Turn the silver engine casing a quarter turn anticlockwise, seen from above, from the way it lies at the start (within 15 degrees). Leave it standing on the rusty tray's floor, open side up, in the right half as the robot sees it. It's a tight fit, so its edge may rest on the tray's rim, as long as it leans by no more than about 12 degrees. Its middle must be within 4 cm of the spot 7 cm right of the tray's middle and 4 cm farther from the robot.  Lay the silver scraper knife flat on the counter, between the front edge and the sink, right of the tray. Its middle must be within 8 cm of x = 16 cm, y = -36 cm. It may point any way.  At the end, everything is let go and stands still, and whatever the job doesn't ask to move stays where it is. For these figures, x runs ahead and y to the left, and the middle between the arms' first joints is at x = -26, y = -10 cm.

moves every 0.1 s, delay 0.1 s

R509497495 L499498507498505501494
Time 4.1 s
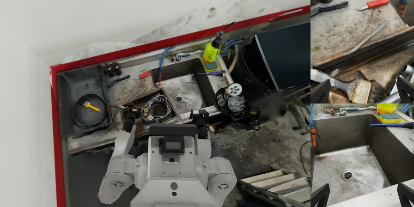C569 R579811356503537593600499497089e569798197 L454809359500560580600499501089e427798214

R519495488 L498495514495509501494
R526492484 L495491520495512502489
R527494482 L492489523496511503493e446486540
R523494483 L493492521495511503489e440480541
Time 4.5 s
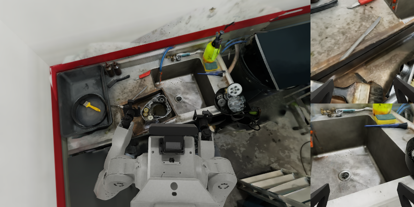C569 R587808352503537593600500496089e571797194 L454808364510565575599500487076e417796222

R523493484 L494495521494513504493e439475543
R524493484 L492495523494514504489e437469547
R524493484 L490492525494514504493e436462551
R523493483 L490492525493514504489e438457553
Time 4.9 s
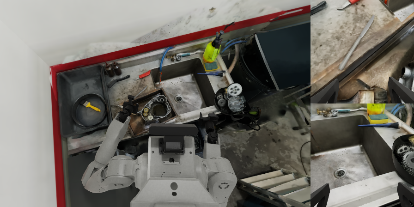C569 R596806347503537593600500496089e575794189 L454807369518571568596502473062e399788235

R523492484 L490493526493515504493e441452554
R523493484 L489492527493515504490e446450555
R524493484 L487492528493515504495e452448554
R523493484 L487491528494514504495e459450551
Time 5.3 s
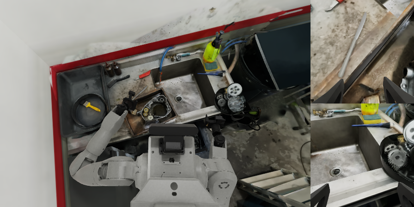C569 R606803341503537593600500496089e579791185 L454808374527577558590501457050e385776249

R523492484 L486491527495513504500e466453547
R523492484 L488491526495512504500e473455545
R523492484e498494492 L488492526495512503500e478458543
R523493484e495496493 L489491527495512503495e482461542
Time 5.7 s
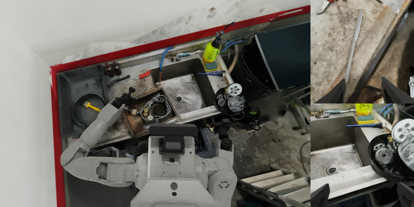C569 R615800335503537593600499497089e581788181 L453808379531582548583501445048e376764262

R523493484 L489492528495512503495e486463542
R513497489 L490491524497509502500e488468534
R505499494 L490491525497510502500e491469534
R499500498e488504504 L490492525496511503500e494471535
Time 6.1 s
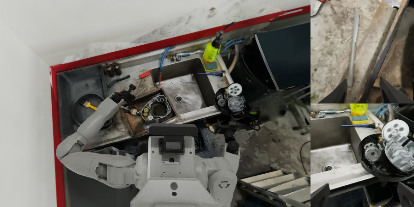C569 R621798331503537593600499497089e580787180 L452809383535586538576498435044e373756272

Re485506505 L491492528496512503495e497473537
L492492529495513502495e500475538
L493492528495513502495e502477538
L493492528496512502500e503479535
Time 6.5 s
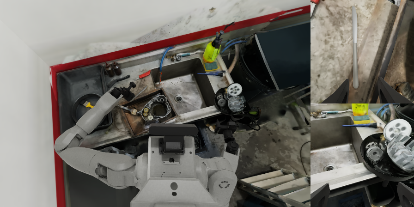C569 R620798331503536593600500497089e577788181 L451810387536588530570496428038e372750279

L493491526497510502500e504480533
Re490504504 L495491522498507502500e502483525
Re489505505 L496491519499506501500e503485522
L498491518500506500500
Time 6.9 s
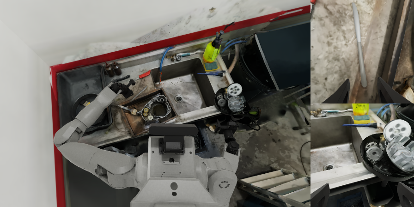C569 R621798331503537593600499497089e576788181 L448810392537591521562493422037e373745288

L500492517500505500500
L501494515500504500500
L503496509
L503496506e501495506
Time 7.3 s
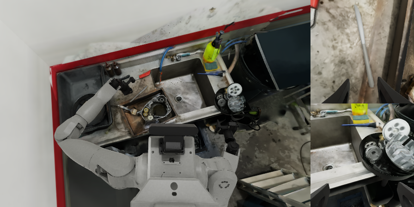C569 R621798331503537593600499497089e575789181 L447809395537591519559493419037e374743291

L502496503e500495504
L502495504
L501493506
L501495505
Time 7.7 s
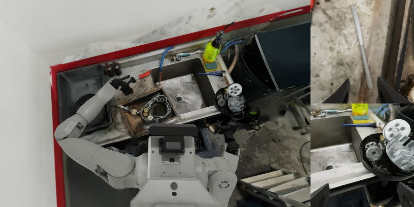C569 R621798331503537593600499497089e575789182 L448809395537591519558493419037e374742292

L501498502
hold
hold
L506511504495501503500
L511523507490501506500
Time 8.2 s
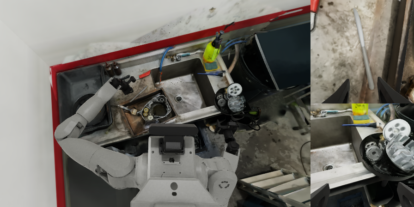C569 R621798331503537593600499497089e575789182 L447810396537591517558492419037e376743295

L517528511489501507500
L524526510490502506500
L519528509494502504500e522504527
L513527509
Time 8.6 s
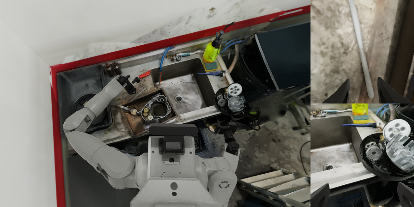C569 R621798331503537593600499497089e575789182 L454823398528596503557486419037e383746304

L509517506
L505521500
L506522499
L505521499e506502505
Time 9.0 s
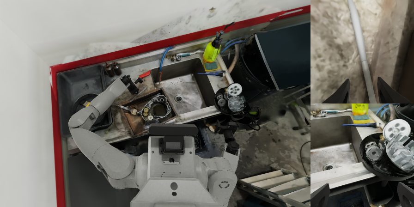C569 R621798331503537593600499497089e575789182 L456831400528596504558487420037e388748308

L507515497e503497506
L505510499
L503503506
L502504505
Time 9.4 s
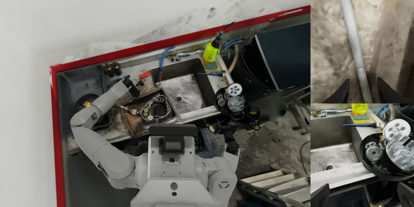C569 R621798331503537593600499497089e575789182 L457835400528596503558486419037e389748309

L502505500
L502506500e501495504
L502508499e501494505
L502507500
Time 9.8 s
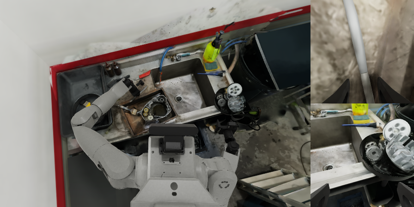C569 R621798331503537593600499497089e575789182 L458838400528596503558486419037e390748310

L503506502
L503505499
L502504498
L502504498
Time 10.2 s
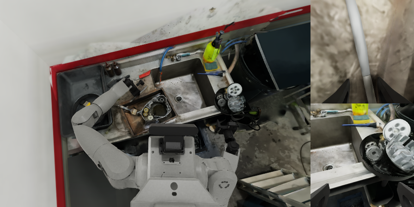C569 R621798331503537593600499497089e575789182 L458838401528596504558486420037e391748311

L502504498
L502504498
L501504498
L502504498
L502504498
L502504498
L502504498
L502504498
L501504498
L502504498
L502505498500500500481
L502506498500500500481
L503505495499501499472
L503504494498501499484
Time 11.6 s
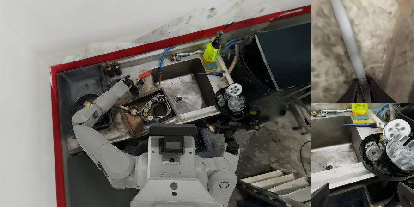C569 R621798331503537593600499497089e575789182 L457838402528596506558488419011e391748311

L503504494498500500490
L501504495499500500490
L501504495499500500490
L501504495
L500504496
L501503496
L501503496
L501503496
L501504496
L500504496
L500503496
L500504496
L501504496
L501504496
L501503497
L500503496
L500490498
L500477499
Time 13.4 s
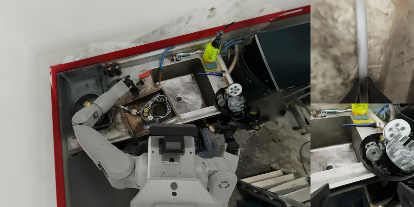C569 R621798331503537593600499497089e575789182 L459838400528596504557486419011e390747311

L499460502
L497446508502499499490
L494434514505499498490
L494430512505499497490e481464498
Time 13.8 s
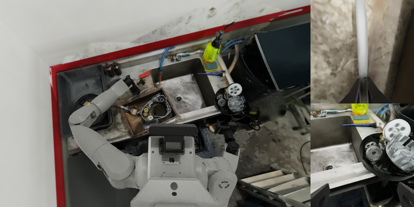C569 R621798331503537593600499497089e575789182 L460821399530595503557485419011e386740311

L503435505504499497490e483460500
L510436502504500498490
L523452499505502498490
L530469498505503498490
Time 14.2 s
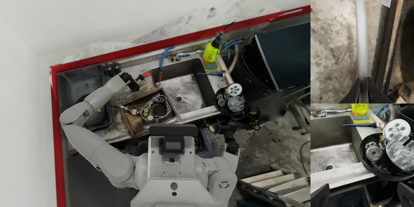C569 R621798331503537593600499497089e575789182 L465805398533594507556486418011e382731311

L536484492503504497490
L523496493
L522497493501502499490
L526494494503502499490e505496508
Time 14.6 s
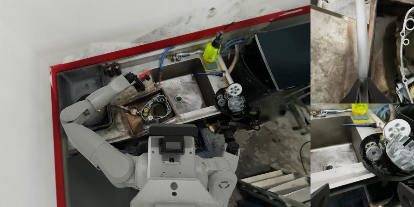C569 R621798331503537593600499497089e575789182 L476805393536593505552485416011e384730313

L534492491503503498490
L524490497503502498490
L526490497503503498490
L528493494502503498490e508498509
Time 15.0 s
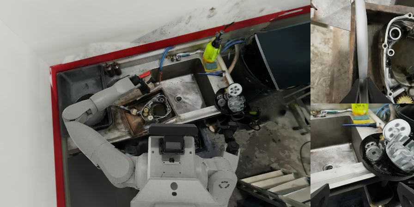C569 R621798331503537593600499497089e575789182 L486804389538592506549485414011e387731316

L534494491502503498490e510499511
L525493495502502499490
L527489497503503498490
L529491496503502498490
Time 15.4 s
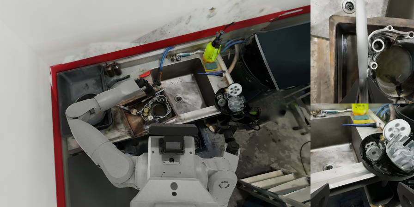C569 R621798331503537593600499497089e575789182 L497805384540592505545485412011e390732319

L533494492503502498490
L523496493501502498490e509495510
L526496491500503499490e511492513
L528491496502502500490
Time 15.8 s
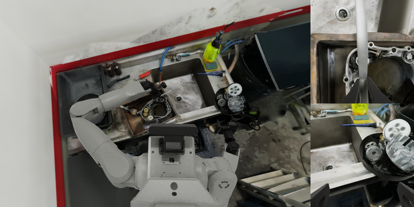C569 R621798331503537593600499497089e575789182 L506808378541591502543483411011e394734322

L536485499504502500490
L526489497502502499490
L527495491501503499490
L528497491e516495514
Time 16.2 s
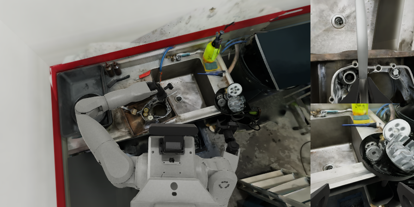C569 R621798331503537593600499497089e575789182 L518804376542591504540485409011e400734327

L533497491501502500490e521494517
L526491496501503499490
L528486500503503499490
L529489498503502500490
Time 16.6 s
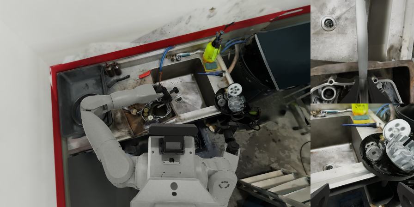C569 R621798331503537593600499497089e575789182 L529805371541591503538486409011e408735331

L534494493
L526494494e518492513
L526495492500503499490e518490514
L528492496502502500490
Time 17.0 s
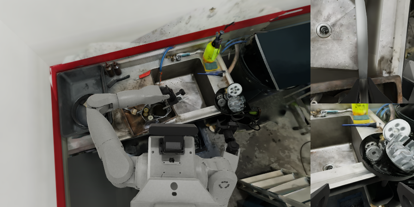C569 R621798331503537593600499497089e575789182 L538808365541591499535483408011e415736335

L536488498503502499490
L527490496
L526495492e520493511
L528497493501502500490e524493512
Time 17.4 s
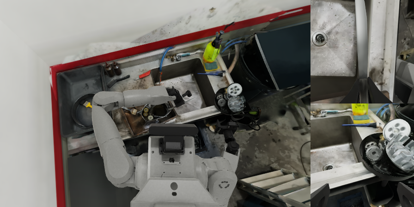C569 R621798331503537593600499497089e575789182 L549807361541591499533484407011e424736339

L534495495502502500490
L528489499503502498490
L526495496502502499490
L527504494501502500490e525498508
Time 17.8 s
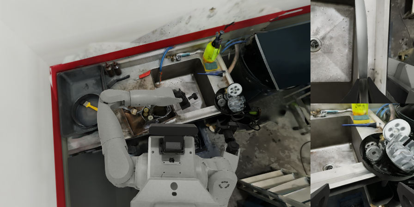C569 R621798331503537593600499497089e575789182 L560807359542591500530486406011e434737342

L532509493501502500490e532500509
L525501494
L522503498501502501490
L520514501500500504490
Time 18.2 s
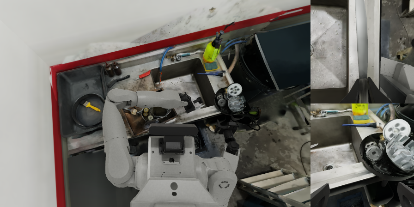C569 R621798331503537593600499497089e575789182 L569810353541591497527485405011e442738343

L518518503500500505490
L517523495499501505490
L514527496499502505490
L510524502499500504490
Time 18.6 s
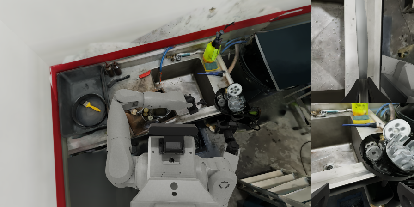C569 R621798331503537593600499497089e575789182 L574821353534594496528486405011e451742343

L507522504500500504490
L508518503500500503490
L506517504500501503490
L505510505
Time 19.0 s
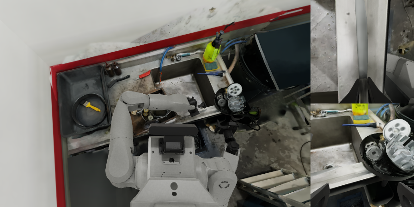C569 R621798331503537593600499497089e575789182 L576832352529596494528485405011e457745342

L504507505
L502506506
L500505508e501509496
L501501507e500508496
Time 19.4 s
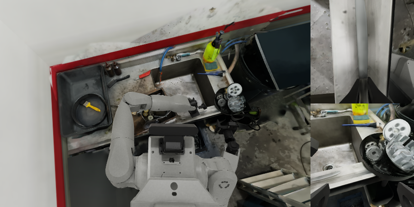C569 R621798331503537593600499497089e575789182 L577836352528596494528486405011e460747341

L501501505
L499502505
L499502508
L500503508
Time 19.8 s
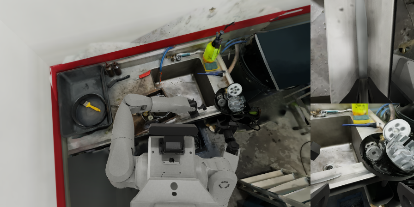C569 R621798331503537593600499497089e575789182 L577838351528596493528485405011e460750340

L500501508
L501499507
L501499506e500504498
L501499506e500505498
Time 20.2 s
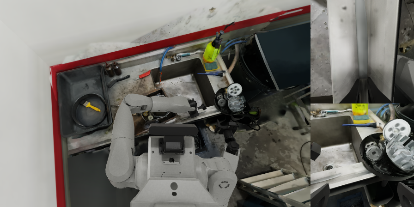C569 R621798331503537593600499497089e575789182 L577839352528596493528485405011e460750340

L500499505
L499499505
L499499505
L500498504
L500498504
L500499503
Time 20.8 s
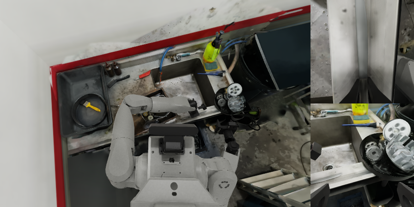C569 R621798331503537593600499497089e575789182 L577839352529596493528485405011e460751340

L500498502
L500498501
hold
hold
hold
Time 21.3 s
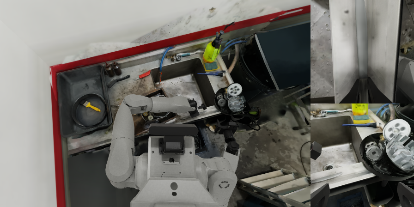C569 R621798331503537593600499497089e575789182 L577839352529596494528486405011e460751340

hold
L501500500500500501516
L500500500500500501516
L500500499500500501514
hold
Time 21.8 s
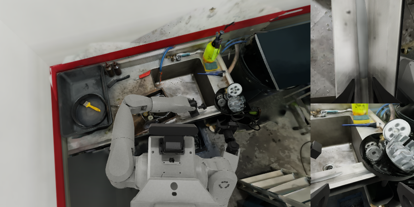C569 R621798331503537593600499497089e575789182 L577838353528596494528486405025e460751340

hold
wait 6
L497483499501504499500
L494466499501507499500
L490461499503514499500
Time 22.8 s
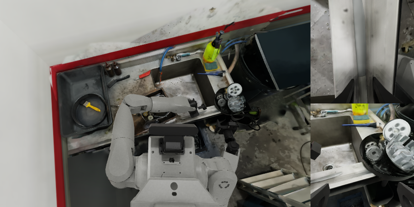C569 R621798331503537593600499497089e575789182 L576834349528596492523485404025e459747341

L487464506505517499500
L482471506506519500500
L483472504505519499500
L485472501505519498500e482477505
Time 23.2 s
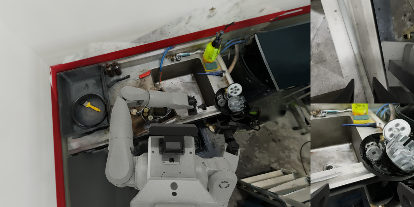C569 R621798331503537593600499497089e575789182 L570821351526596491494493400025e454732347

L484474500505518498500
L481477498504518499500
L479478498504519499500
L480479500505519499500e479488500
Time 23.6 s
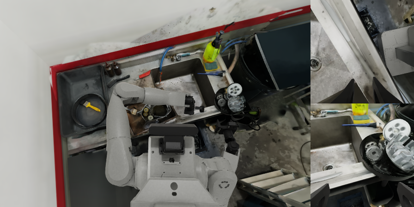C569 R621798331503537593600499497089e575789182 L564814349525596490471497404025e448725348

L479481499505518500500e480490499
L482486499505518501500
L483490496505518503500
L485490500507518504500e493492500
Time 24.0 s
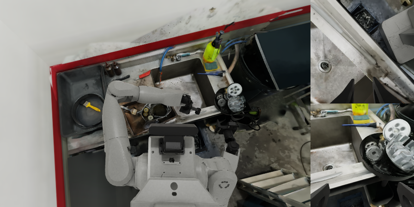C569 R621798331503537593600499497089e575789182 L555809349520598491448502414025e442721348

L487489498506519503500e493496499
L486491496506519503500
L482493496506518504500
L481492497506518505500e489496498
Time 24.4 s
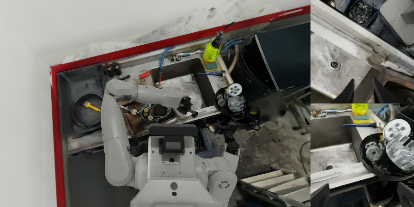C569 R621798331503537593600499497089e575789182 L549805348512599496425506434025e440718348

L483490499506518504500e488499497
L482493497506518503500
L479496494505518504500
L478495495506519505500e485500496
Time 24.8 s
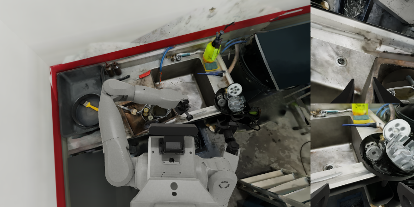C569 R621798331503537593600499497089e575789182 L543804346507600501412506453025e436716348

L481492499506519504500e484504495
L480495497506518504500
L477499494505518505500
L476498494506519505500e480505493
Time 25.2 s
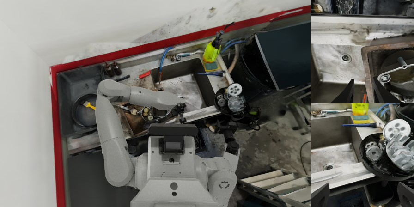C569 R621798331503537593600499497089e575789182 L535802345502600509403504478025e430716346

L478494498506518504500e477509491
L478497496505517503500
L476501493504518504500
L480499495504519501500e473510487
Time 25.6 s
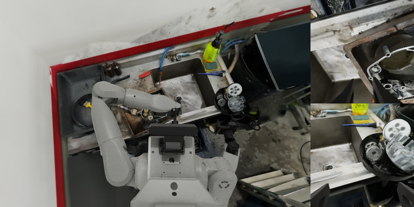C569 R621798331503537593600499497089e575789182 L527801344502598517400501507025e421718342

L484496499504519498500e469516484
L483500498502518498500
L480504494501519500500
L482500497503519499500e469516480
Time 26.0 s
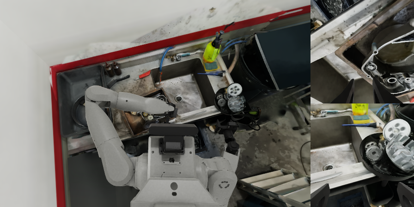C569 R621798331503537593600499497089e575789182 L521800343509598519406502533025e410722337

L484496500504519498500e467522476
L483500497502519497500e466523473
L476509491500519500500
L480504495502518499500
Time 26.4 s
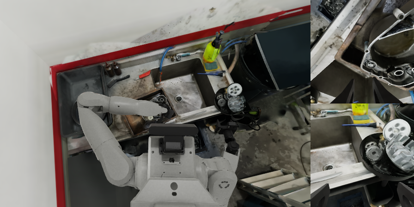C569 R621798331503537593600499497089e575789182 L515801342519597518419505558025e400726329

L482498500504518499500e471515472
L482497499504519498496e471522468
L481502495502520498500e470522466
L474511490500518500500
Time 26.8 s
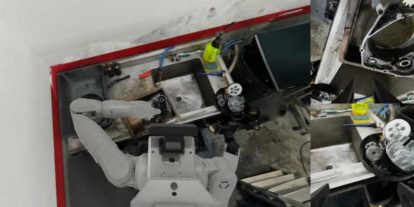C569 R621798331503537593600499497089e575789182 L512798342527594519436503577021e391729321

L478506494501518500500
L482500499504517499500
L484499500503514500500
L486500499502511500500
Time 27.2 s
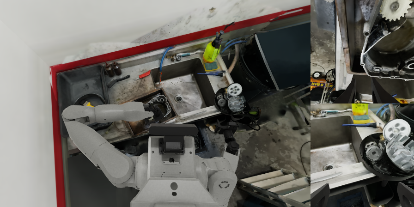C569 R621798331503537593600499497089e575789182 L506800340533593513456503590021e383730313

L490500501502506501500e492499491
L491499503502505500500e493500491
L492500499501507500500
L490503497501508500500
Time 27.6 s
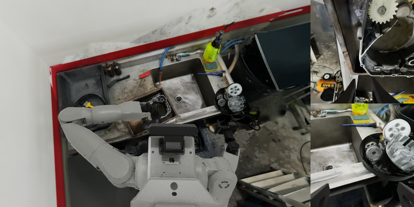C569 R621798331503537593600499497089e575789182 L503801339536593510466503594021e380728310

L489500501503508500500
L492497504503506500500
L496497504502502500500e496503494
L499498502e498507495
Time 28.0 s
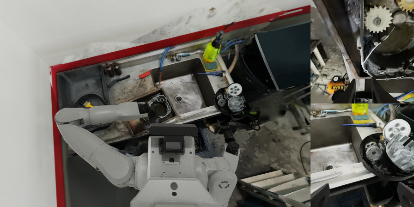C569 R621798331503537593600499497089e575789182 L501800340537592510474500597021e378727308

L499502498
L497505496
L498501499
hold
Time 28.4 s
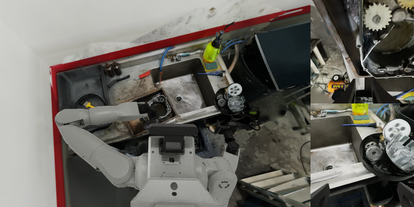C569 R621798331503537593600499497089e575789182 L501801339537593509474501597021e378728307

hold
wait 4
L503513500499500503500
L506527499498499506500
L509536497498499506500
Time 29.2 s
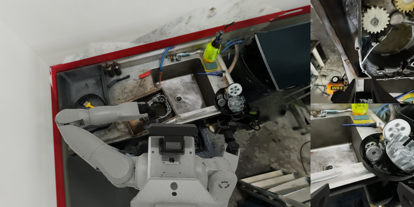C569 R621798331503537593600499497089e575789182 L501807339532594509472500596021e380729309

L510532494497500504500
L507520498
L502519499
L501518500
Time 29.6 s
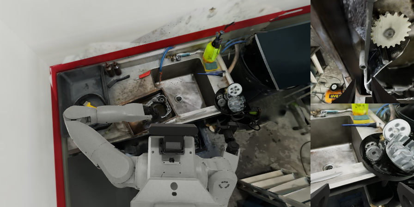C569 R621798331503537593600499497089e575789182 L502815338529595507472501596021e385733313

L501517500
L502514499e503518494
L502511500e502518493
L500512497
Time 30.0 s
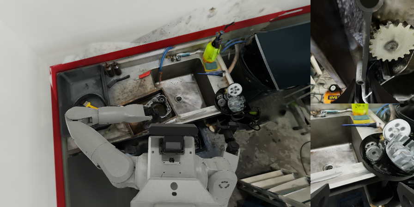C569 R621798331503537593600499497089e575789182 L504818340530595509472499596021e385736312

L498514494
L500510499
L500509501
L501506501e502510496
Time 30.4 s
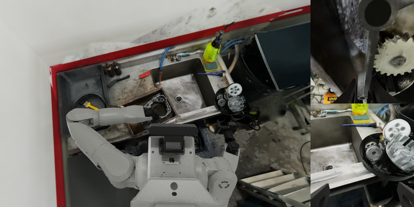C569 R621798331503537593600499497089e575789182 L502823339529595508472500596021e385740310

L501504499e501510496
L500503497
L499503497
hold
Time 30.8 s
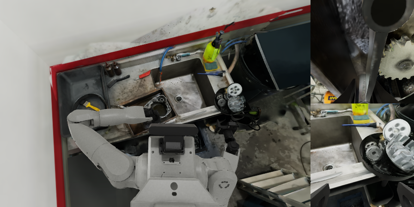C569 R621798331503537593600499497089e575789182 L503823338529595507472501596021e386741310

hold
L500501500500499501479
L500501500500499501479
L500500499500500500492
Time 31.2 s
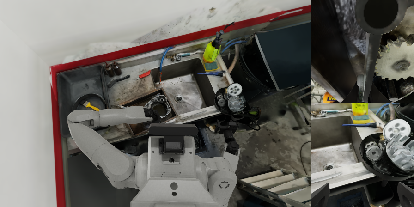C569 R621798331503537593600499497089e575789182 L503823339529595510471499596005e386741310

L500501497
L501501497
L501500498
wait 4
L500489500
L501478500499499500496
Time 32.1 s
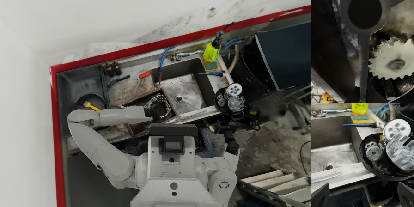C569 R621798331503537593600499497089e575789182 L503823338528596508471501596005e386739311

L505466502499494500496
L510458510502491500496
L515460520506487500496
L519462530510484499496
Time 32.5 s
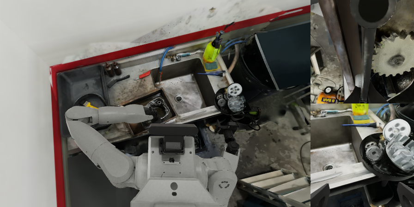C569 R621798331503537593600499497089e575789182 L502816333524597501458509590005e386735314

L521468533511482499496
L520476529509482498495
L519483525507482499495
L518485526507482499495
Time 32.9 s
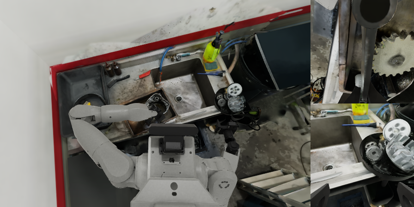C569 R621798331503537593600499497089e575789182 L508811339522597510436506576005e391738317

L516483530508482500495
L514481533509481500495
L512482533509481501495e517518505
L511484530508482501496e517523502
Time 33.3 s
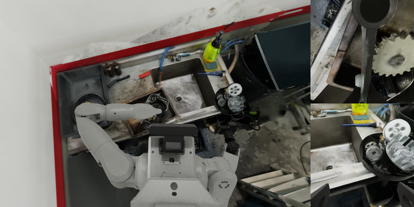C569 R621798331503537593600499497089e575789182 L513810346516597518416504555005e398743321

L511488527507481500495
L509491524506481500495
L508489526506481501495
L506485531507481502495
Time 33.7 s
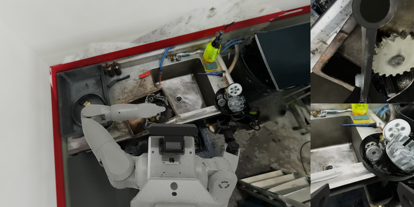C569 R621798331503537593600499497089e575789182 L516812350509598520405503531005e404750322

L505484533508481502495e517509507
L503485531507481501495e516507506
L501488527506481501495
L500490525505481501495
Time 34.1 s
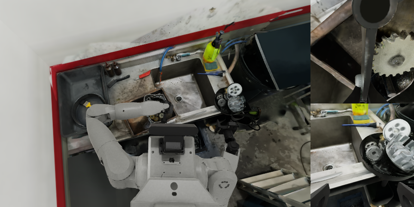C569 R621798331503537593600499497089e575789182 L517813357503597523400501505005e409753323

L499488526505482502495
L499486525505485502495e512493512
L499485523506488502495e509488513
L499483519506493502495
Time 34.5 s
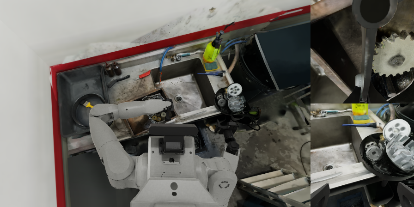C569 R621798331503537593600499497089e575789182 L517815360497597523401500486005e413754325

L499481520506493501495
L498483520505491502495
L497485521505490502495e507488511
L498486520504490502495e507486512
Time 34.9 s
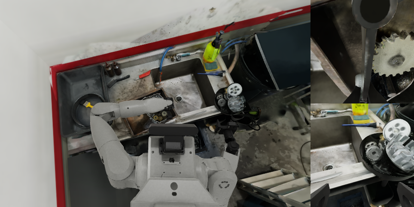C569 R621798331503537593600499497089e575789182 L516816363494597523403500475005e414753327

L499483518504494501495
L500480517505497501495
L500480515505499501495
L499482513505500502495
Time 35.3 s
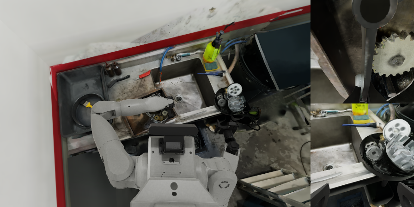C569 R621798331503537593600499497089e575789182 L517816364493597523404500471005e415751328

L499482513505500502495
L499482513505499502495
L500485511504499501495
L501491506
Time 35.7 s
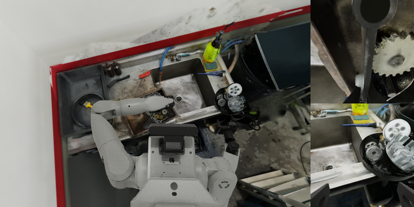C569 R621798331503537593600499497089e575789182 L516812367491596527404500470006e416751329

L500497500
L499501498
hold
hold
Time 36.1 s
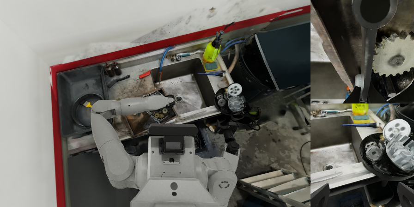C569 R621798331503537593600499497089e575789182 L517811367491596528404500471006e416750329

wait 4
L500510500
L500517500
L500521500
L500517498
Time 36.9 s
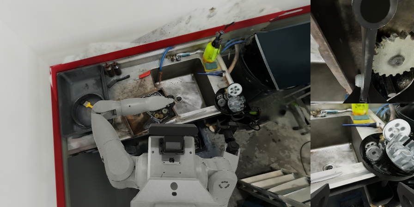C569 R621798331503537593600499497089e575789182 L516817367491596527404499470006e416752328

L501511500
L502507502
L502507503
L501509502
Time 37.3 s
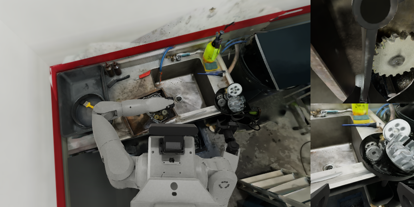C569 R621798331503537593600499497089e575789182 L516820367491596527405499470005e417754327

L501510501
L501510500
L501509500
L501509500
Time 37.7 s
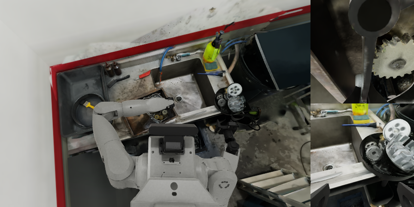C569 R621798331503537593600499497089e575789182 L516821367490596527405499470005e417754327

L501508499
L500507499
L501507498
L500507498
L500506498
L500505498
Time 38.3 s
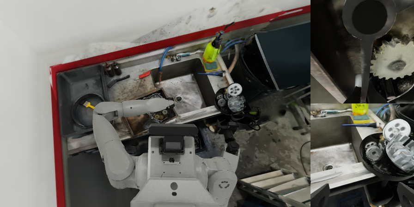C569 R621798331503537593600499497089e575789182 L517822368491595528404499471005e417755327

L500504497
L499504497
L499503498
L501502499
L501502499
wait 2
L500501499500500500515
L500500500500500500515
L500500499499500500513
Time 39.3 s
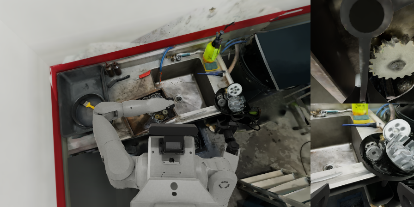C569 R621798331503537593600499497089e575789182 L517822368492595528404500471016e417755327

hold
hold
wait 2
L500483500
L500467500
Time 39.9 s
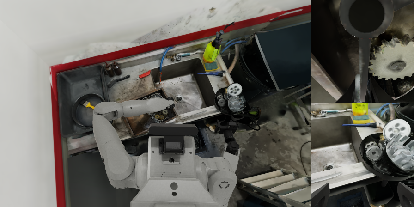C569 R621798331503537593600499497089e575789182 L517820367491596527404499471018e416753328

L496455501500500499500
L491452505500499498500
L473459503494495497500
L459465501490492496500e463469493
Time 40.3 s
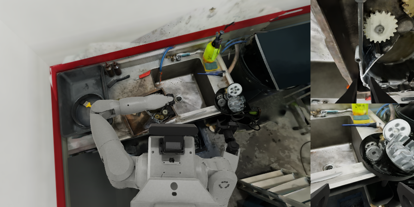C569 R621798331503537593600499497089e575789182 L515804367494597523405501469018e411747328

L450467502488491497500e457465489
L447465504489491497500
L469475506495494497500
L487491503
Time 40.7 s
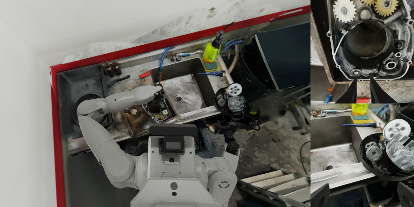C569 R621798331503537593600499497089e575789182 L497791369497600508410501457018e400738325

L499503498e499496501
L503504496
hold
L501496502
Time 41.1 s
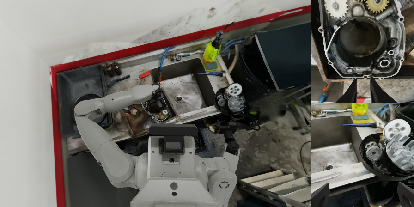C569 R621798331503537593600499497089e575789182 L496793367496600507409500458018e398736324

hold
hold
hold
hold
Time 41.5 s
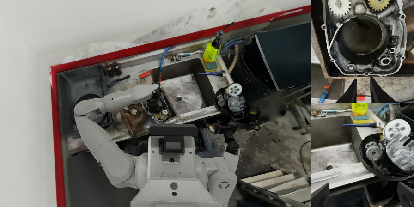C569 R621798331503537593600499497089e575789182 L497792368496600508409500458018e398736324

hold
hold
hold
hold
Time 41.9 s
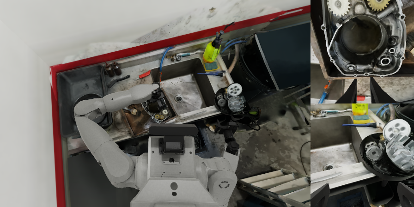C569 R621798331503537593600499497089e575789182 L496792368496600508409500458018e398736324

hold
hold
hold
hold
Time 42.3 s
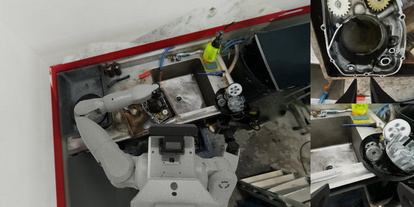C569 R621798331503537593600499497089e575789182 L496792368496600508409500458018e398736324

hold
hold
hold
hold
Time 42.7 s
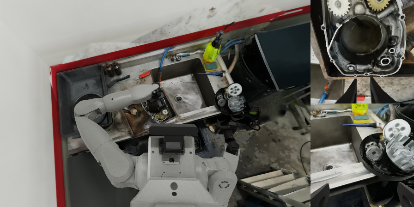C569 R621798331503537593600499497089e575789182 L496792368496600508409500458018e398736324

done
